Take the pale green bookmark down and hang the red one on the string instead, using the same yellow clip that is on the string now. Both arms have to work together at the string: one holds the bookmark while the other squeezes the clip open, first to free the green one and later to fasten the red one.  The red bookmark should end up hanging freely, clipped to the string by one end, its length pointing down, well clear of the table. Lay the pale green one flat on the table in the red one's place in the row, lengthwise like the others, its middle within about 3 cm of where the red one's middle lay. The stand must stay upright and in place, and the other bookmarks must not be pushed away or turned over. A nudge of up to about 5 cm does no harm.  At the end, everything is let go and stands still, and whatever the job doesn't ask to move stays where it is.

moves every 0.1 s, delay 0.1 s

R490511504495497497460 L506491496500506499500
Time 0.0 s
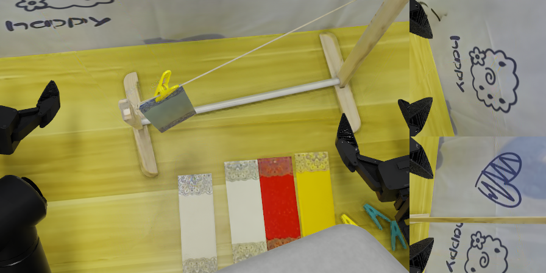C578 R566725318477528593597499524092e600698175 L424725330515559579598500481093e441717216

R479521507490494494460 L512482493501512499500
R478513509493494495460e519515531 L507481493501511501500
R477512510493494495475e518515536 L509481492501512500500
R475520508490492493489 L513478491501515499500
R480510509494494495500 L507482493501510500500
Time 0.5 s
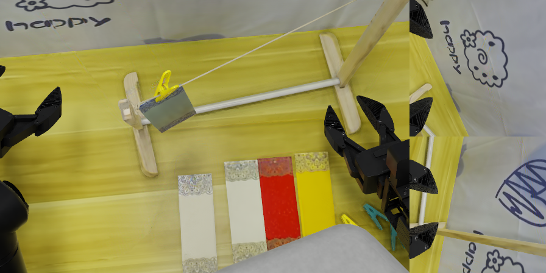C578 R555738320472549583593495535045e605704188 L432715326536557574591497458093e432714216

R482510506494492495500 L508480493501511500500
R480519501490489493500 L516474490501517499500
R482515500492487492500 L513470491502517500500
R484511497493485492500 L513471491502517500500
R489513492493484492500 L514472490502518499500
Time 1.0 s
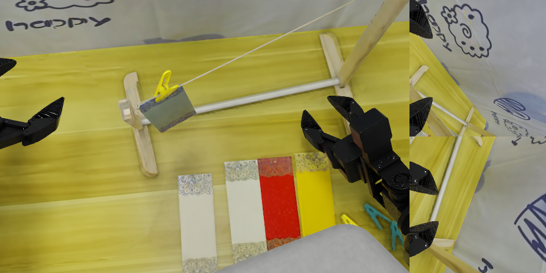C578 R547746319464565567584490554044e611708207 L440703321557555561575497434093e421708218

R491510492494484492500 L513472490502517499500
R492512490493485491500 L514471490501517499500e471477507
R491511490493485492500 L515471490501518499500e469474508
R491511490493484493500 L511472491502517501500
R493512490494483493500 L515473490502518499500
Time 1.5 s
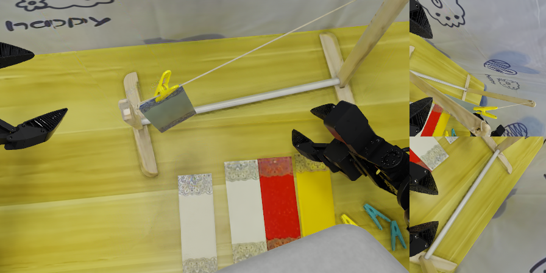C578 R542753313457578546563489577044e620703226 L448688314576552540549497413093e409698223

R494512491495483493500 L516472490501518499500
R494512490495483493500 L515472491501517499500e479472513
R495511490495483494500 L516471490502518499500e478469512
R496511491496482495500 L513474490501517500500
R497512491497482496500e511476527 L516473490501518499500
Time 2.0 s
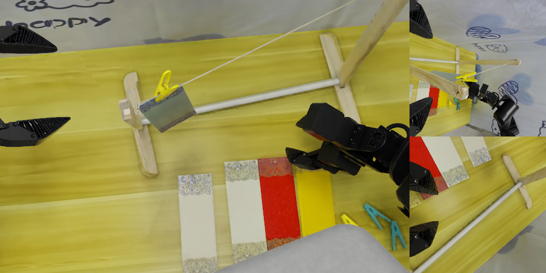C578 R538759307454586524534493594044e627694241 L457673308586549513517498401093e402686231

R498512491497484496500 L515475491501517499500
R500508494497489496500 L509484495501510500500e489477508
R499505496498491497500 L507487496501508500500e488478503
R499505496499491498500 L506488495500508500500
R500506496499492498500 L507488496500508500500
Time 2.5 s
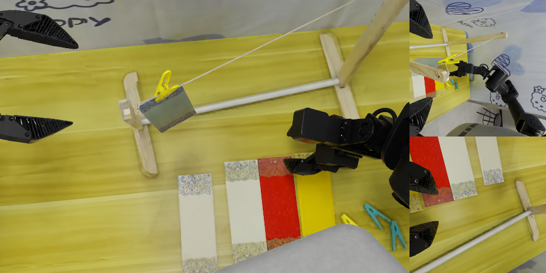C578 R537762304454589510512496599044e629688250 L463664304588547495495499400093e398677237

R500505496499494498500 L507490497501507500500
R500504497499495499500 L506491497501506499500e493483501
R500502499499497500500 L503495498500503499500e489481495
R501503499499496499500 L497501501
R499504497499494498500 L500501501
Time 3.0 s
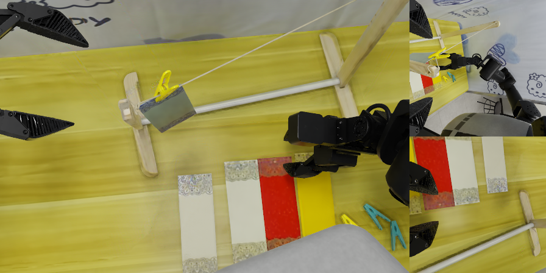C578 R536764302455589503503498600044e629686253 L465660303588546489487500401093e396671239

R499505496499493498500 L500500501
R497504496499493499500 Le491484492
R498505496499493498500 Le489481490
R498503497499495499500 L497503501
hold
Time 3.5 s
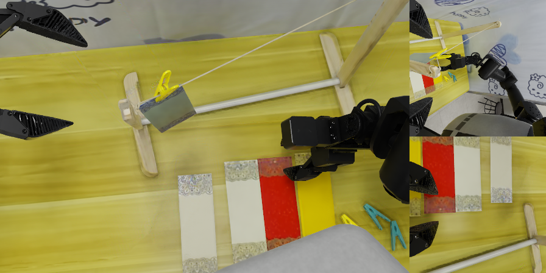C578 R535766300458590497492500600044e627685255 L465661303587547489487500401093e394667237

hold
hold
hold
hold
hold
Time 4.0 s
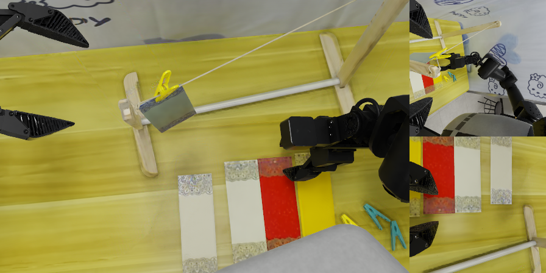C578 R536766300458591496492500600044e627685256 L465661303588547489487500401093e394667237

hold
hold
hold
R499512503500500500490
R497522506500500500490
R499522504500500499492
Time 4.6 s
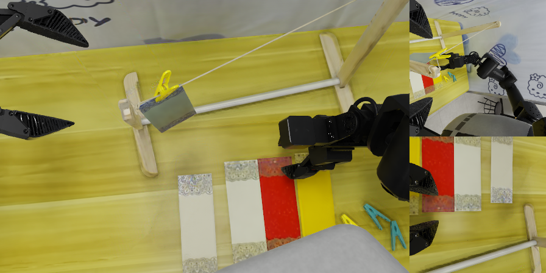C578 R535771301457590496491500600037e626686256 L465661303588547489487500401093e393666237

R499518502
R499516502
R499514501
R500511501
R500509501
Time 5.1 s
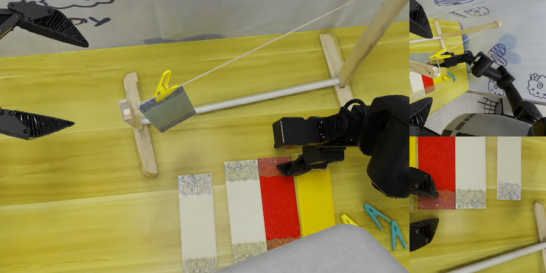C578 R534778303458591496491500600034e623689257 L465661303588547489487500401093e393666237

R500508501
R500508500
R500508500
R500506499
R500504499500500500466
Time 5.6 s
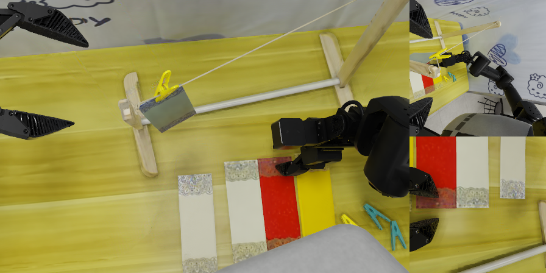C578 R534781303458591496491500600034e622691256 L465661303588547489487500401093e393666237

R500503500500500500466
R500502500500501500477
R500501500500501500492
R500501500500500500492
R499500500500500500492
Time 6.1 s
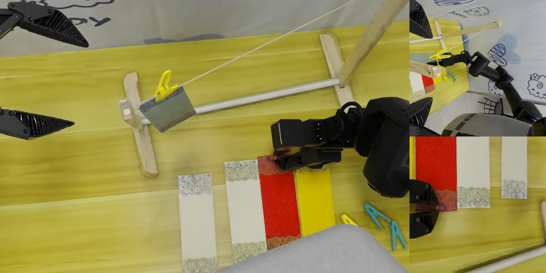C578 R534782303458591496491500600008e622691256 L465661303588547489487500401093e393666236

hold
hold
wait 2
R502487500500500497492 L506498502500493500500
R505474500500500493492 L512497505500485499500
R514473504502499494492 L513498503501483499500
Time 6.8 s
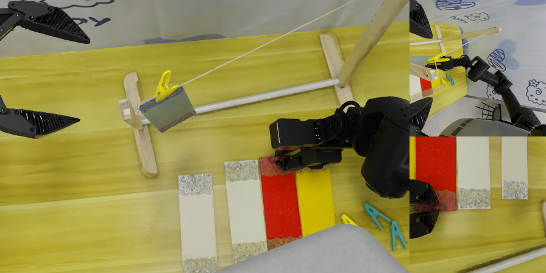C578 R536776302464593496491501600008e624688257 L468660305589545502502500400093e393667234

R524480506502499495492 L513499503501484499500
R534495508500500497492 L514498503500484499500
R532502510500500501492 L515497503500484499500
R532512509499502503492 L514497502501485500500
R526516507499501504492 L513497502501486500500
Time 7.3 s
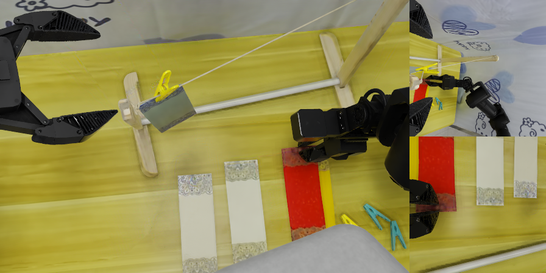C578 R548774306463593497490500600008e628683256 L474659308585545527530500405093e393670231

R517512504 L509497501501492500500
R510512503499502503492 L509497501501494501500e499495505
R504513504499501505492 L510499502499492502500e499490508
R508512502 L505501500499495503500
R503506501500501501522 L506501500499498504500
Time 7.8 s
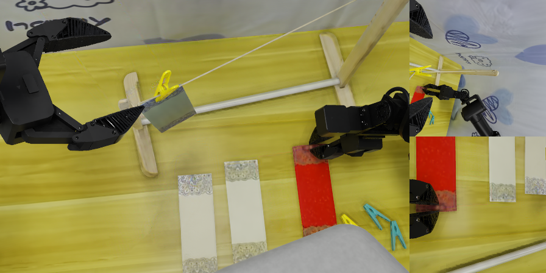C578 R553780308458591496491501600008e631683253 L479659309580547539544500410093e394670235

R499503500500500501522 L509504500497497506500e497479513
R501503500500500500518 L507501500498499504500e493478502
R500501500500500500507 L502503501498500505500
L504505500497500506500
L506503500497500506500e497476508
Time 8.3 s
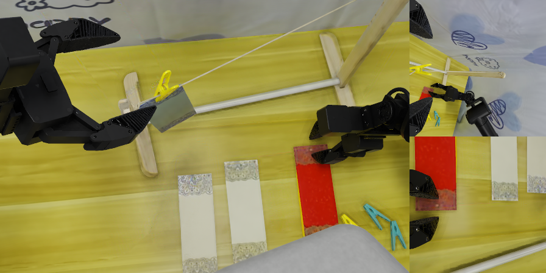C578 R553781308457590496491500600029e631683253 L481661309574556538546500411093e394662240

L506503500497500506500e496474505
L502505501497499507500
L504505500497500506500
L505502499498501503500e500484504
L503501499e497488497
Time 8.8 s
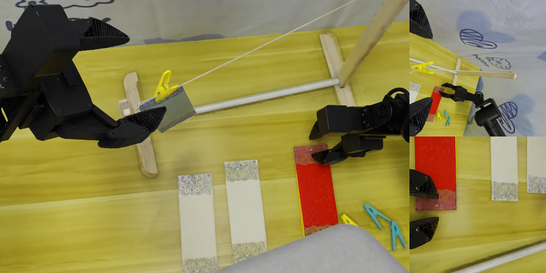C578 R553781308457590496491500600029e631683253 L484662309569564535546500411093e394653244

L499502500
hold
hold
hold
R495492500501501502510 L501506500499499503460
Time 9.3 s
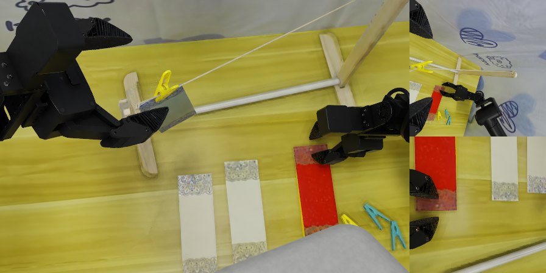C578 R553781308458590496491500600029e631683252 L484662309568564535546500411093e393651244

R491484501502502504510 L501511500498499505460
R482478502504505507540 L501513500497500505460
R475478503506507509540 L501513501497500505476e500485502
R469480500506507511538 L502512501497500505490e499483499
R469482501506507511521 L498512500497499505500
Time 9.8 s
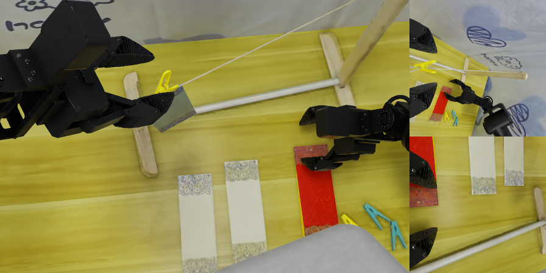C578 R542772309446584509502491600075e633683249 L485668309561572533547500412047e395647247

R476486500504505509510 L499509500498499503500
R475486499504505509500 L501508500498499503500
R470483501506507511500 L502508500498500503500e500488500
R473485498505506510500 L502506501e498486496
R475485498505507510500 L499508501499499502500
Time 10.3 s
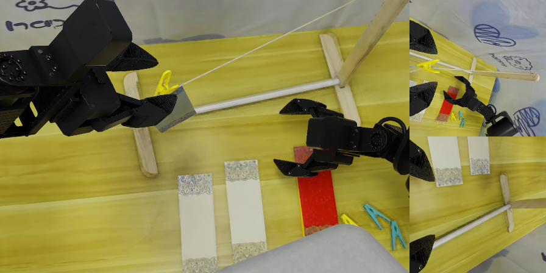C578 R529765310434572524516483597085e633686244 L485672309558575531548500412046e395643248

R471481499507508512500 L501509501499499502500
R478486496504505509500 L502506501
R480486494504506509500 L503504501e499492498
R475478498508509512500 L503505502e499491497
R471477491508509514500e492517476 L501508501
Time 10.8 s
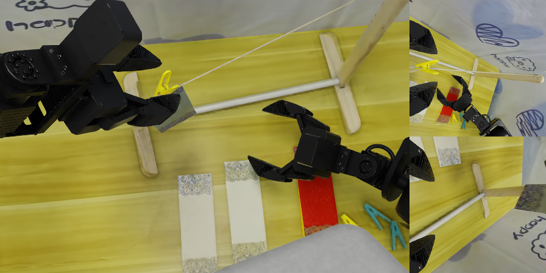C578 R515754310426551544536474590085e630692236 L486676310557576531548500413046e395641247

R475477491507510514500e490519474 L503508501
R476478491507510514500 L503507502
R475477492508510514500 L504508502
R476479491507510514500 L503505501e500494499
R476480491507510514500 L501503499e499491497
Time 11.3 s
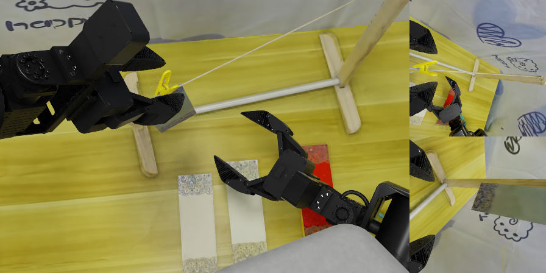C578 R503742308427526563557473578085e624700227 L488678311557576531548500412046e395640247

R479480492507510514500 L498501500
R480480492507509514500
R483481494508509513500
R485481494508510513500
R491491496504505507500
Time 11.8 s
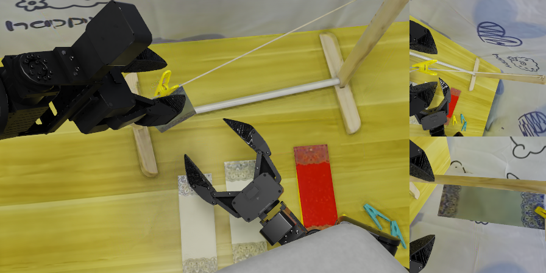C578 R494730306437497578577479561085e611709219 L488679311556577531549500413046e394639246

R492492496503504507500 Le499493498
R493486499506506509500 Le499492497
R490488496505506508500 L498501500
R495495498502503504500
R496495499502502504500
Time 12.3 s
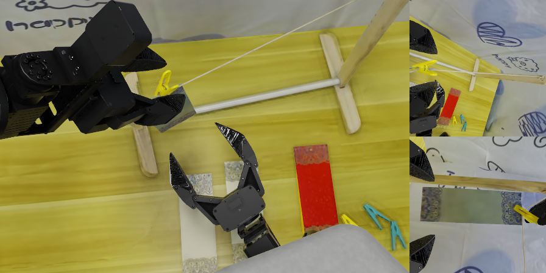C578 R491725304445484582583485553085e602714216 L488679311556577531549500413046e394637245

R497493500503503504500
R495493499502503504500
R496493499502502504500
R496494499503502503500
R497494500503503503500
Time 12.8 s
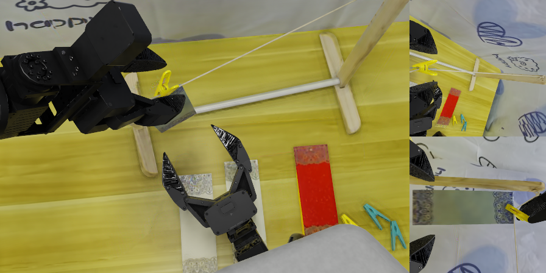C578 R489722304451477584587488548085e597716215 L488679311556577531549500413046e394637245

R497494500502502504500 Le500493498
R497496500501501503500 Le500493498
R499498500
hold
hold
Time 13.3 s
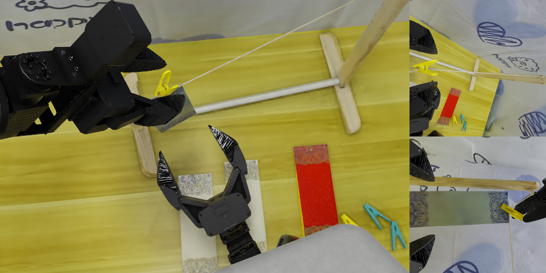C578 R488720303453474585588490546085e593717215 L488679311556577531549500413046e394636245

hold
hold
hold
hold
hold
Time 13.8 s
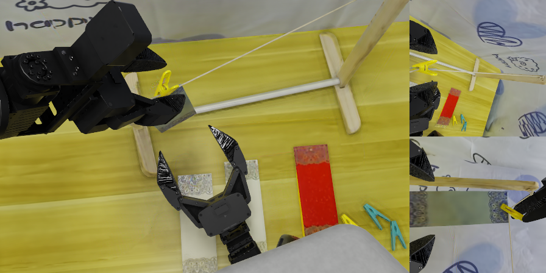C578 R488720303453474585588491546085e593717216 L488679311556577531549500413046e394636245

hold
R496499508 L500500500500500501488
R493498514 L500500500500500501488
R493497516501500499500 L502499500500500500491
R495498512
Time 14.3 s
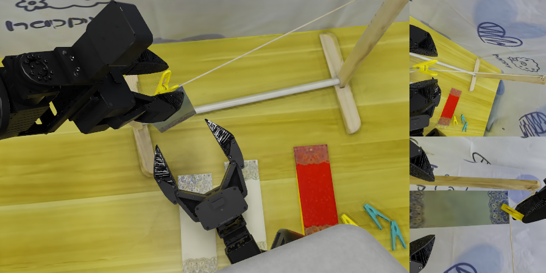C578 R486719308453473584588489546085e591717218 L488679311556577531549500413035e394635245

R496499510
R496500508
R497500508
R497501507e499500511
R497501507e500500512
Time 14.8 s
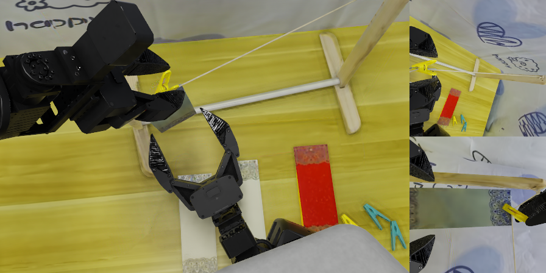C578 R484718311453473584588490546085e590718221 L488678311556577531549500413035e394635245

R496501506 L501500500
R497502506
R498501503499500500474
R498501501499500500474 Le500494499
R499500501500500500480 Le500494498
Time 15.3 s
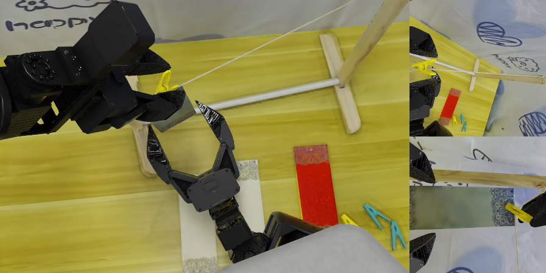C578 R484718313453473584588489546069e589718224 L488678311556577531549500413035e394635245

R499501501500500500491e502499508
R499501501500500500491e502499507 L500500500500501500474
R499501500500500499492 L500500500500501500474
L500500500500500500481
L500500500500500500493
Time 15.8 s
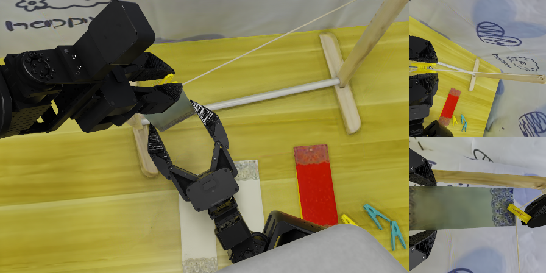C578 R483719313453473584588489546069e590718225 L488678311556577531548500412011e394634245

hold
hold
hold
hold
hold
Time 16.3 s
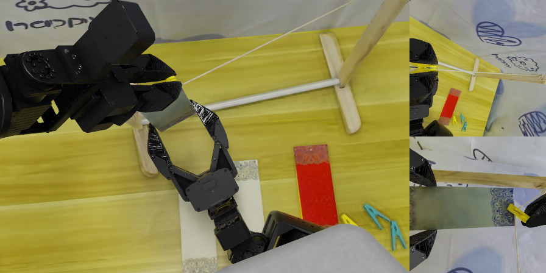C578 R483719313453473584588489545069e590718225 L488678311556577531548500412010e394634245

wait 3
R503512501499500501490
R506524502498500501490
R512532503494501502490
R518530503492501503490
R514522502494501502490
R517522500492501501490
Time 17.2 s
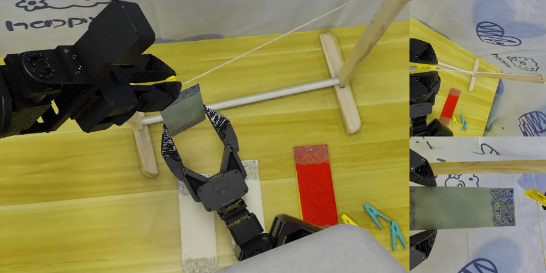C578 R490731314456479587589497545068e591717224 L488678311556577531548500412010e394634245

R522524499488502501490
R519520498491502500490
R518517495489501498490
R522521493485502496490
R524520488484503495490
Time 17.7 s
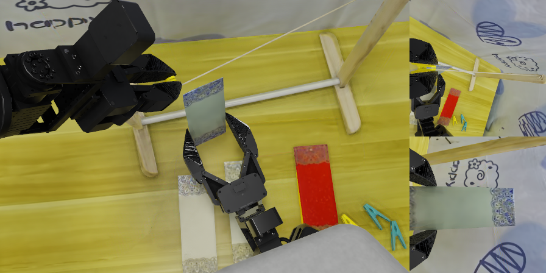C578 R500743313459500591591504541068e599715219 L488678311556577531548500412010e394634245

R522518486483503493490
R522516486483502493490
R521514488483502494490
R521516488483503493490
R521514488484503493490
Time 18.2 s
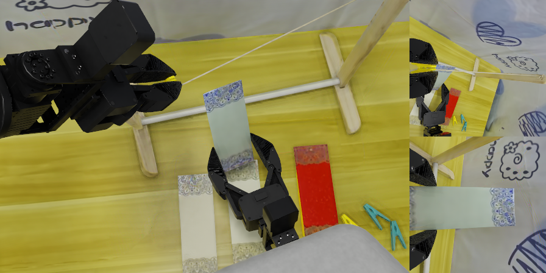C578 R512754306466536587593504535068e611710215 L488678311556577531548500412010e394634245

R522516488484502493490
R522516490484502492490
R522515490484503492490
R521514491484503493490
R521514490484503493490
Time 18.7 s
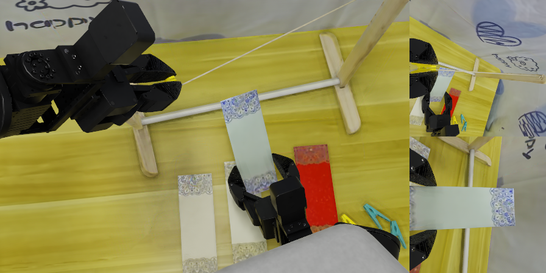C578 R523765298477567571595500531068e614708215 L488678311556577531548501412010e394634245

R520513490485504494490e491505499
R516512484484506495490e487507494
R516514478483507496490
R513512475484507498490
R513513472485508498490
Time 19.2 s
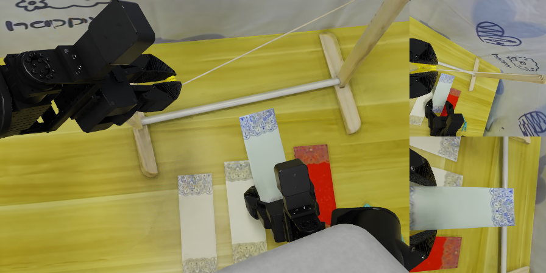C578 R533773285490588546598500521068e609710213 L488678311556577531548501412010e394634245

R507509480490506499490
R506509481491505499490e488504486
R507509478490505499490e487504484
R506509480491505499490
R505509485494504499490
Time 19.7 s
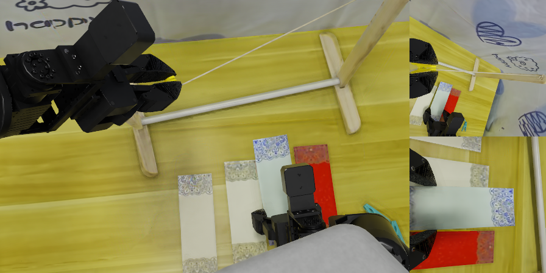C578 R536777275495595532599500513068e605712209 L488678311556577531548501412010e394634245

R503509487495503500490
R503508488496503500490
R503506492497502499490
R502506493
R501506495499501500490e493501491
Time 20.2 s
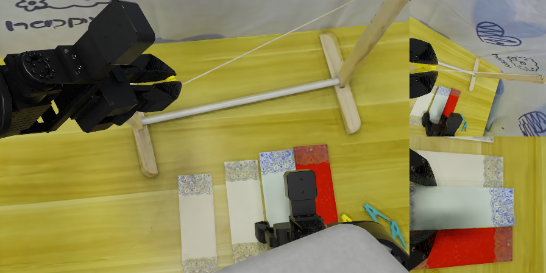C578 R537781270497596527599500510068e604711206 L488678311556577531548501412010e394634245

R500507494e493501490
R500506495
R501505496499501500514
R501504497499501500511
R500503498499500500508
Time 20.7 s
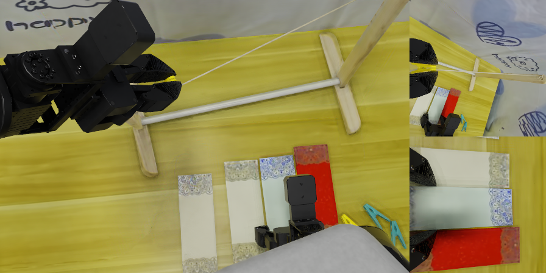C578 R538783268498597526600500509077e603711203 L488678311556577531548501412010e394634245

hold
hold
hold
hold
hold
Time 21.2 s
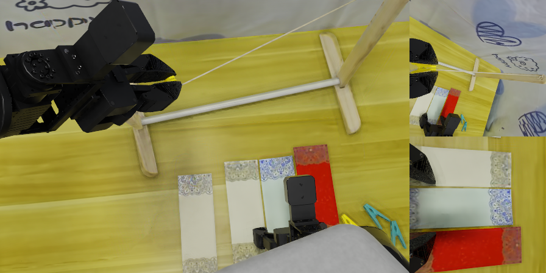C578 R538783268498597525600500510078e603711203 L488678311556577531548501412010e394634245

hold
hold
hold
hold
hold
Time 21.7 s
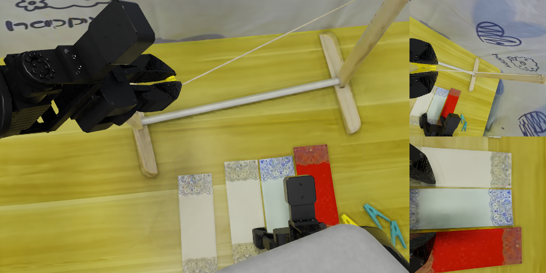C578 R538783268497597525600500510078e603711203 L488678311556577531548501412010e394634245

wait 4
R502493504501500501500
R504485509
R513483518503501500461
R519484527505501500461
R514491518504500500469
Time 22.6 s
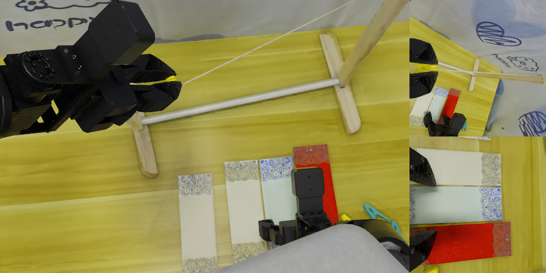C578 R541778274496596528600502509052e605711205 L488678311556577531548501412010e394634245

R515493518504500500488
R520493523503500500500e509497505
R520493523503500500500e507497506
R520495524503501500500
R522496524503500499500
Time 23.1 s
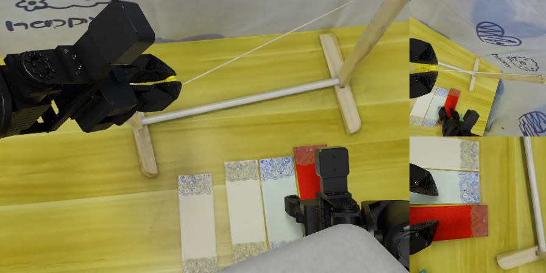C578 R549774284494594533600503509040e610709209 L488678311556577531548501412010e394634245

R523496525503501499500
R514498515
R512500512
R511500512501500499500
R513499513
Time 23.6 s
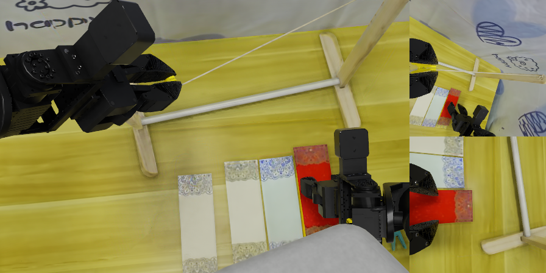C578 R556774293495593536600502508040e614708213 L488678311556577531548501412010e394634245

R510499509
R509500508
R507500507
R507500506
R506499506
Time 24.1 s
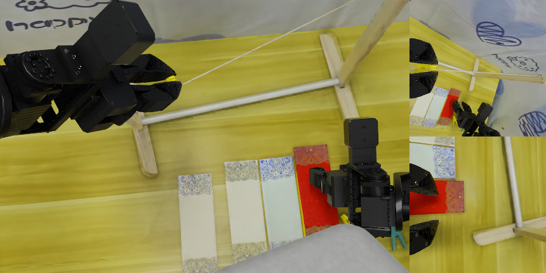C578 R560773296496593536600501508040e615707215 L488678311556577531548501412010e394634245

R507499506501500499500
R506500505
R504500503
R502500501
R502500501
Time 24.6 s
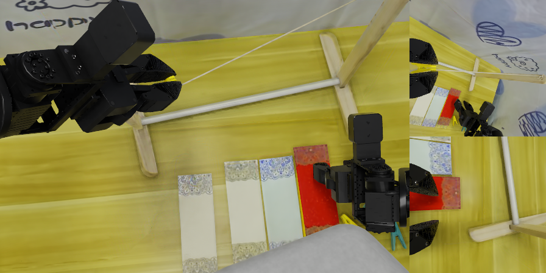C578 R561773298496593537600501508040e616707216 L488678311556577531548501412010e394634245

hold
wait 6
R500507502502499500491
R500513504504498500491
R499515500503498500494
R498509498
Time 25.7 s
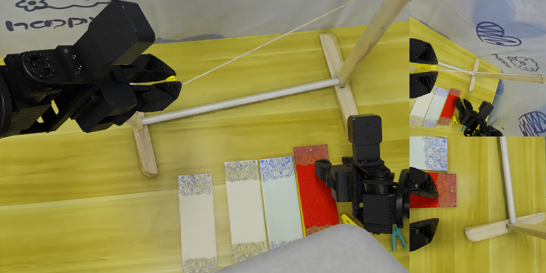C578 R562777301496591542599499510032e617706215 L488678311556577531548501412010e394634245

R498507498
R498507500
R498508500501500501500
R498507500
R499508497
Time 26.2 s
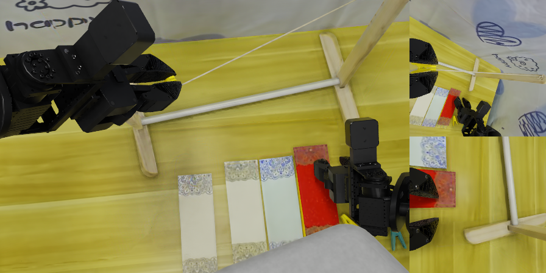C578 R562780301496590543599500510032e617706214 L488678311556577531548501412010e394634245

R499508498
R498505498500499500467
R498502498500499500467
R499501499500500500478
R499501499499500500492
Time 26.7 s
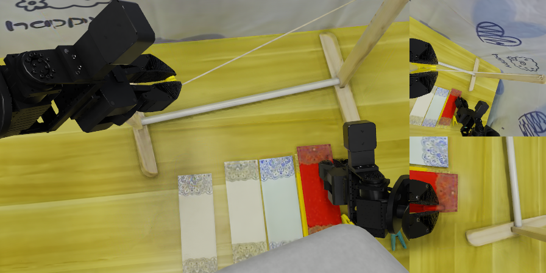C578 R562782301496590543599499511008e617706214 L488678311556577531548501412010e394634245

R499501498499500500492
R499501499500500501492
R499501499
R500501498
hold
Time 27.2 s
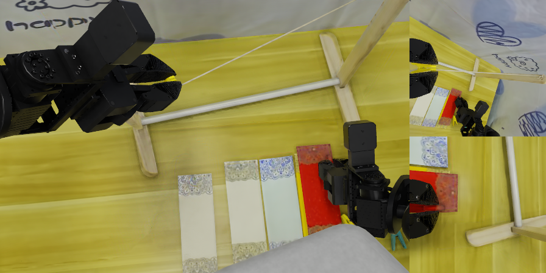C578 R562782301495590543599500511008e617706214 L488678311556577531548501412010e394634245

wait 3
R495483503502499500492
R490466506503499500492
R483452515507499502492
R479449519510498503492
R476451518513496502492
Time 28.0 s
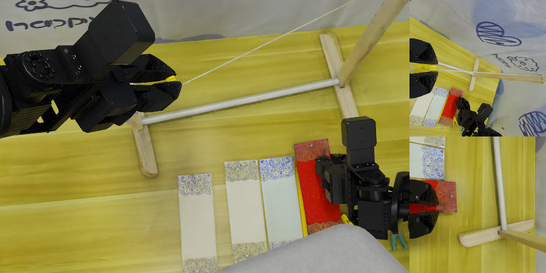C578 R556767303493587548599500514008e616706215 L488678311556577531548501412010e394634245

R473453518514495502492
R470458516516494502492
R470462516518493501492
R468466511517492501492
R467467511518491501492
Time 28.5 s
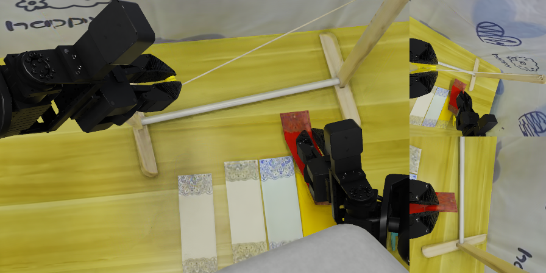C578 R542747311486570570597496524008e616707216 L488678311556577531548501412010e394634245

R467467511518491501492
R467468509518491500492
R468469508518492502492
R468472505518492503492
R470476502517493504492
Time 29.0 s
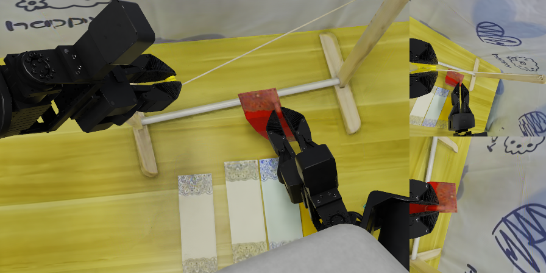C578 R527731316473542587593487535008e618706219 L488678311556577531548501412010e394634245

R470478499517493506492
R471480497517494507492
R472484495516494507492
R471483495516494507492
R472482496517494507492e485510499
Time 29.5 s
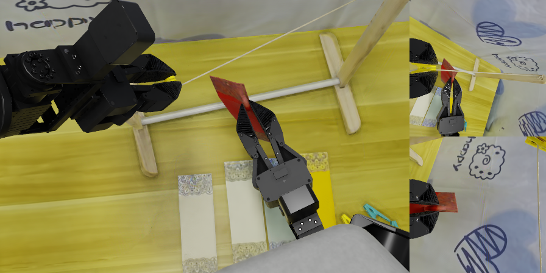C578 R512720315460510591590486541008e616707219 L488678311556577531548501412010e394634245

R472481496517494508492e481512501
R473483497516495508492
R473482498516495507492
R474481498516495507492
R477480499515495506492
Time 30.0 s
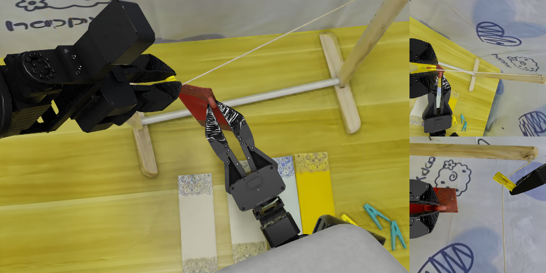C578 R498711313452477584588486546008e607712222 L488678311556577531548501412010e394634245

R480480500513496505492
R484478502511497503492
R487477503509498503492
R493483502505499502492
R497492501
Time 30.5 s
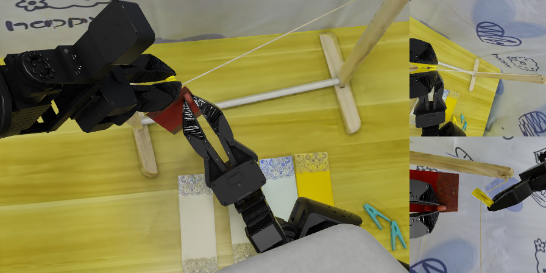C578 R491703313450461577586483548008e600714228 L488678311556577531548501412010e394634245

R499495500
R499496500
R499496500
R499496500
R499497500
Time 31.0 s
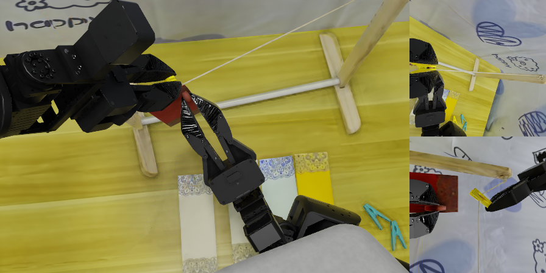C578 R491702313450461577586482548008e600714228 L488678311556577531548501412010e394634245

R500498500
hold
hold
hold
hold
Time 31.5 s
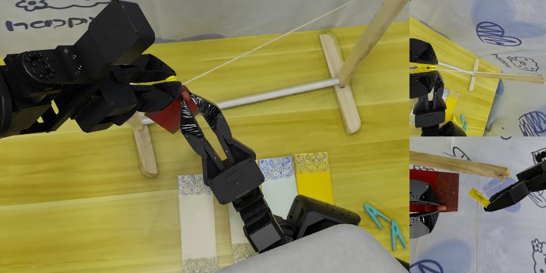C578 R491701313450460577586483548008e600714228 L488678311556577531548501412010e394634245

hold
hold
hold
hold
hold
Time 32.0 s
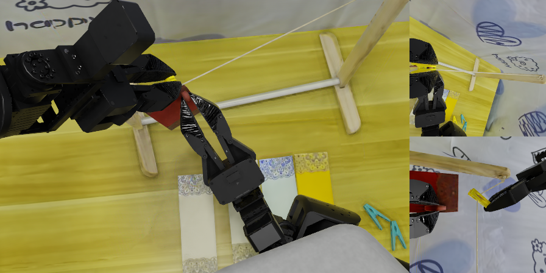C578 R491701313450460577586483548008e600714228 L488678311556577531548501412010e394634245

hold
hold
hold
hold
hold
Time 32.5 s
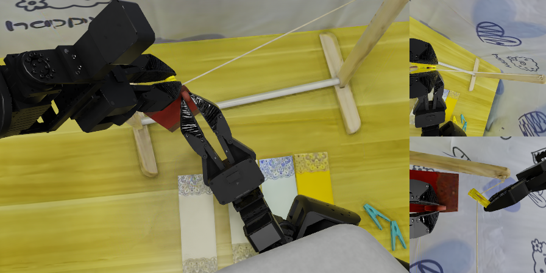C578 R491701313450460577586483548008e600714228 L488678311556577531548501412010e394634245

hold
hold
hold
hold
hold
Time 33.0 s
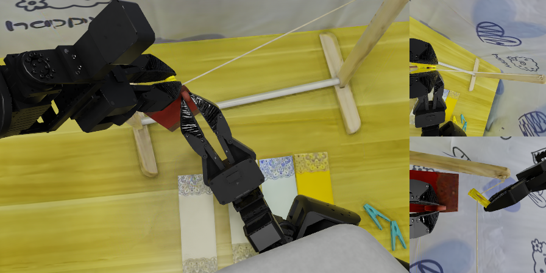C578 R491701313450460577586483548008e600714228 L488678311556577531548501412010e394634245

hold
hold
hold
hold
hold
hold
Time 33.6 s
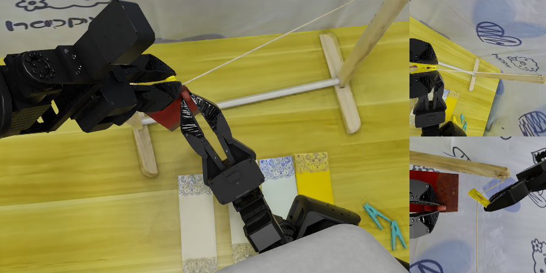C578 R491701313450460577586483548008e600714228 L488678311556577531548501412010e394634245

hold
R500496499
R500492499
R500491499
R500492499
R500492499
R500492500
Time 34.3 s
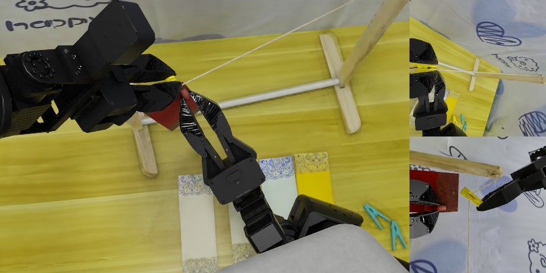C578 R491697312449460576586482548008e601714228 L488678311556577531548501412010e394634245

R499494500499500502492
R499496499498500504492
R499497499497500505492
R498498499496500505492
R498500499498500503492
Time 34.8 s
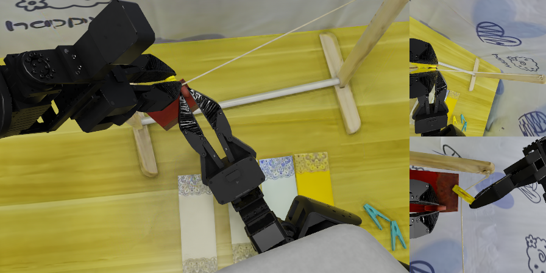C578 R491694313452459578587489548008e600714228 L488678311556577531548501412010e394634245

hold
hold
hold
hold
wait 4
L500500500500500500534
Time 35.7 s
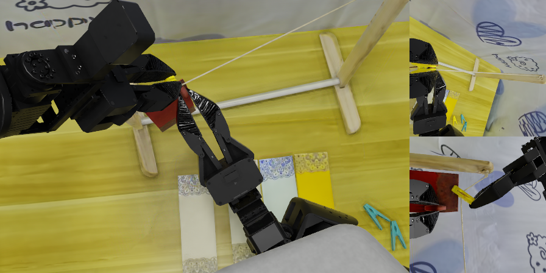C578 R490694312452459578587490548008e599715227 L488678311556577531548501412010e394634245

L500500500500500500534
L501499501500500500525
L501499501500500500509
hold
hold
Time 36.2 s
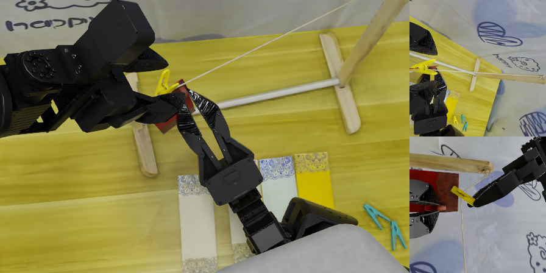C578 R490694312452459578587490548008e599715227 L488679311556577531548500412043e394634244

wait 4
L499498499
L499496499501500499500
R501500499500500500518 L496489498502500496500
R502501498500500500518 L493482497503501494500
R504503494500500500514 L490478497503501494500
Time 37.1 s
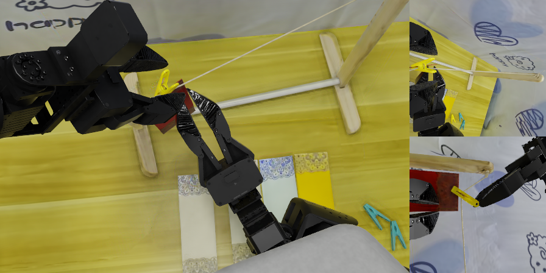C578 R490694312452459578587490548020e599715227 L487674310560574532547500412043e392634241

R506504490500500500506 L491477496503500494500
R504503492 L494485498503500496500
R504505493 L494487498503500496500
R506506493 L494487497502500496500
R506508493 L493488498502500497500
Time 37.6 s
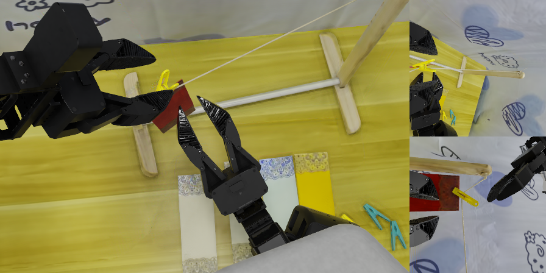C578 R493696308452459578587491548025e601714225 L484665309566567534547499411043e389635233

R504506495 L496490498502500497500
R504505495 L497494500
R504505495 L498499500
R503506495
R503505496
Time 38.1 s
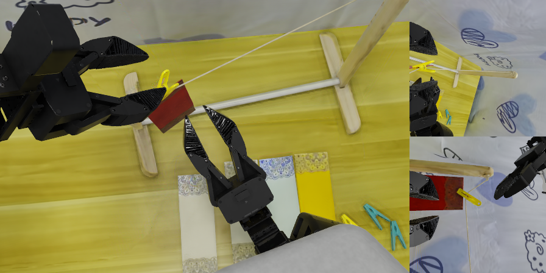C578 R495698305452459578587491548025e603714223 L483663308568564535546500411043e388636230

R504505496
R504505496
R502504497
R501502499
hold
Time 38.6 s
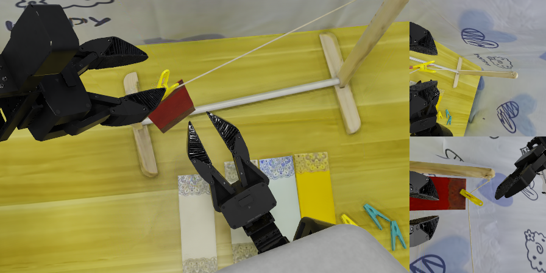C578 R496700304452459578587491548025e604713222 L483663308568564535546500411043e388636230

hold
hold
hold
hold
hold
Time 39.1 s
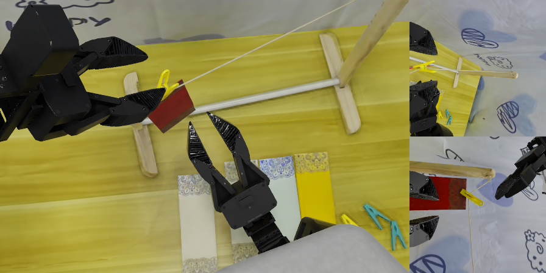C578 R496700304452459578587490548025e604713222 L483663308568564535546500411043e388636230

hold
hold
hold
hold
hold
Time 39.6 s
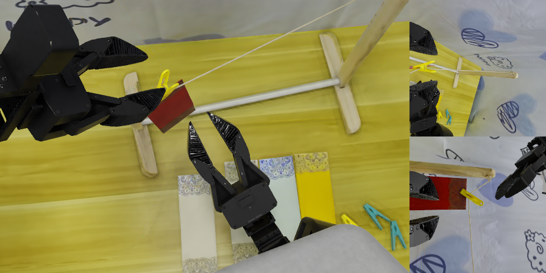C578 R496700304452459578587490548025e604713222 L483663308568564535547500411043e388636230

hold
hold
hold
hold
hold
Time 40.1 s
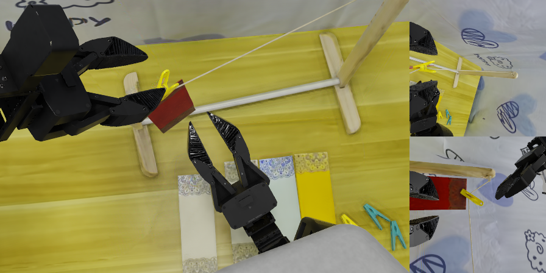C578 R496700304452459578587490548025e604713222 L483663308568564535546500411043e388636230

done
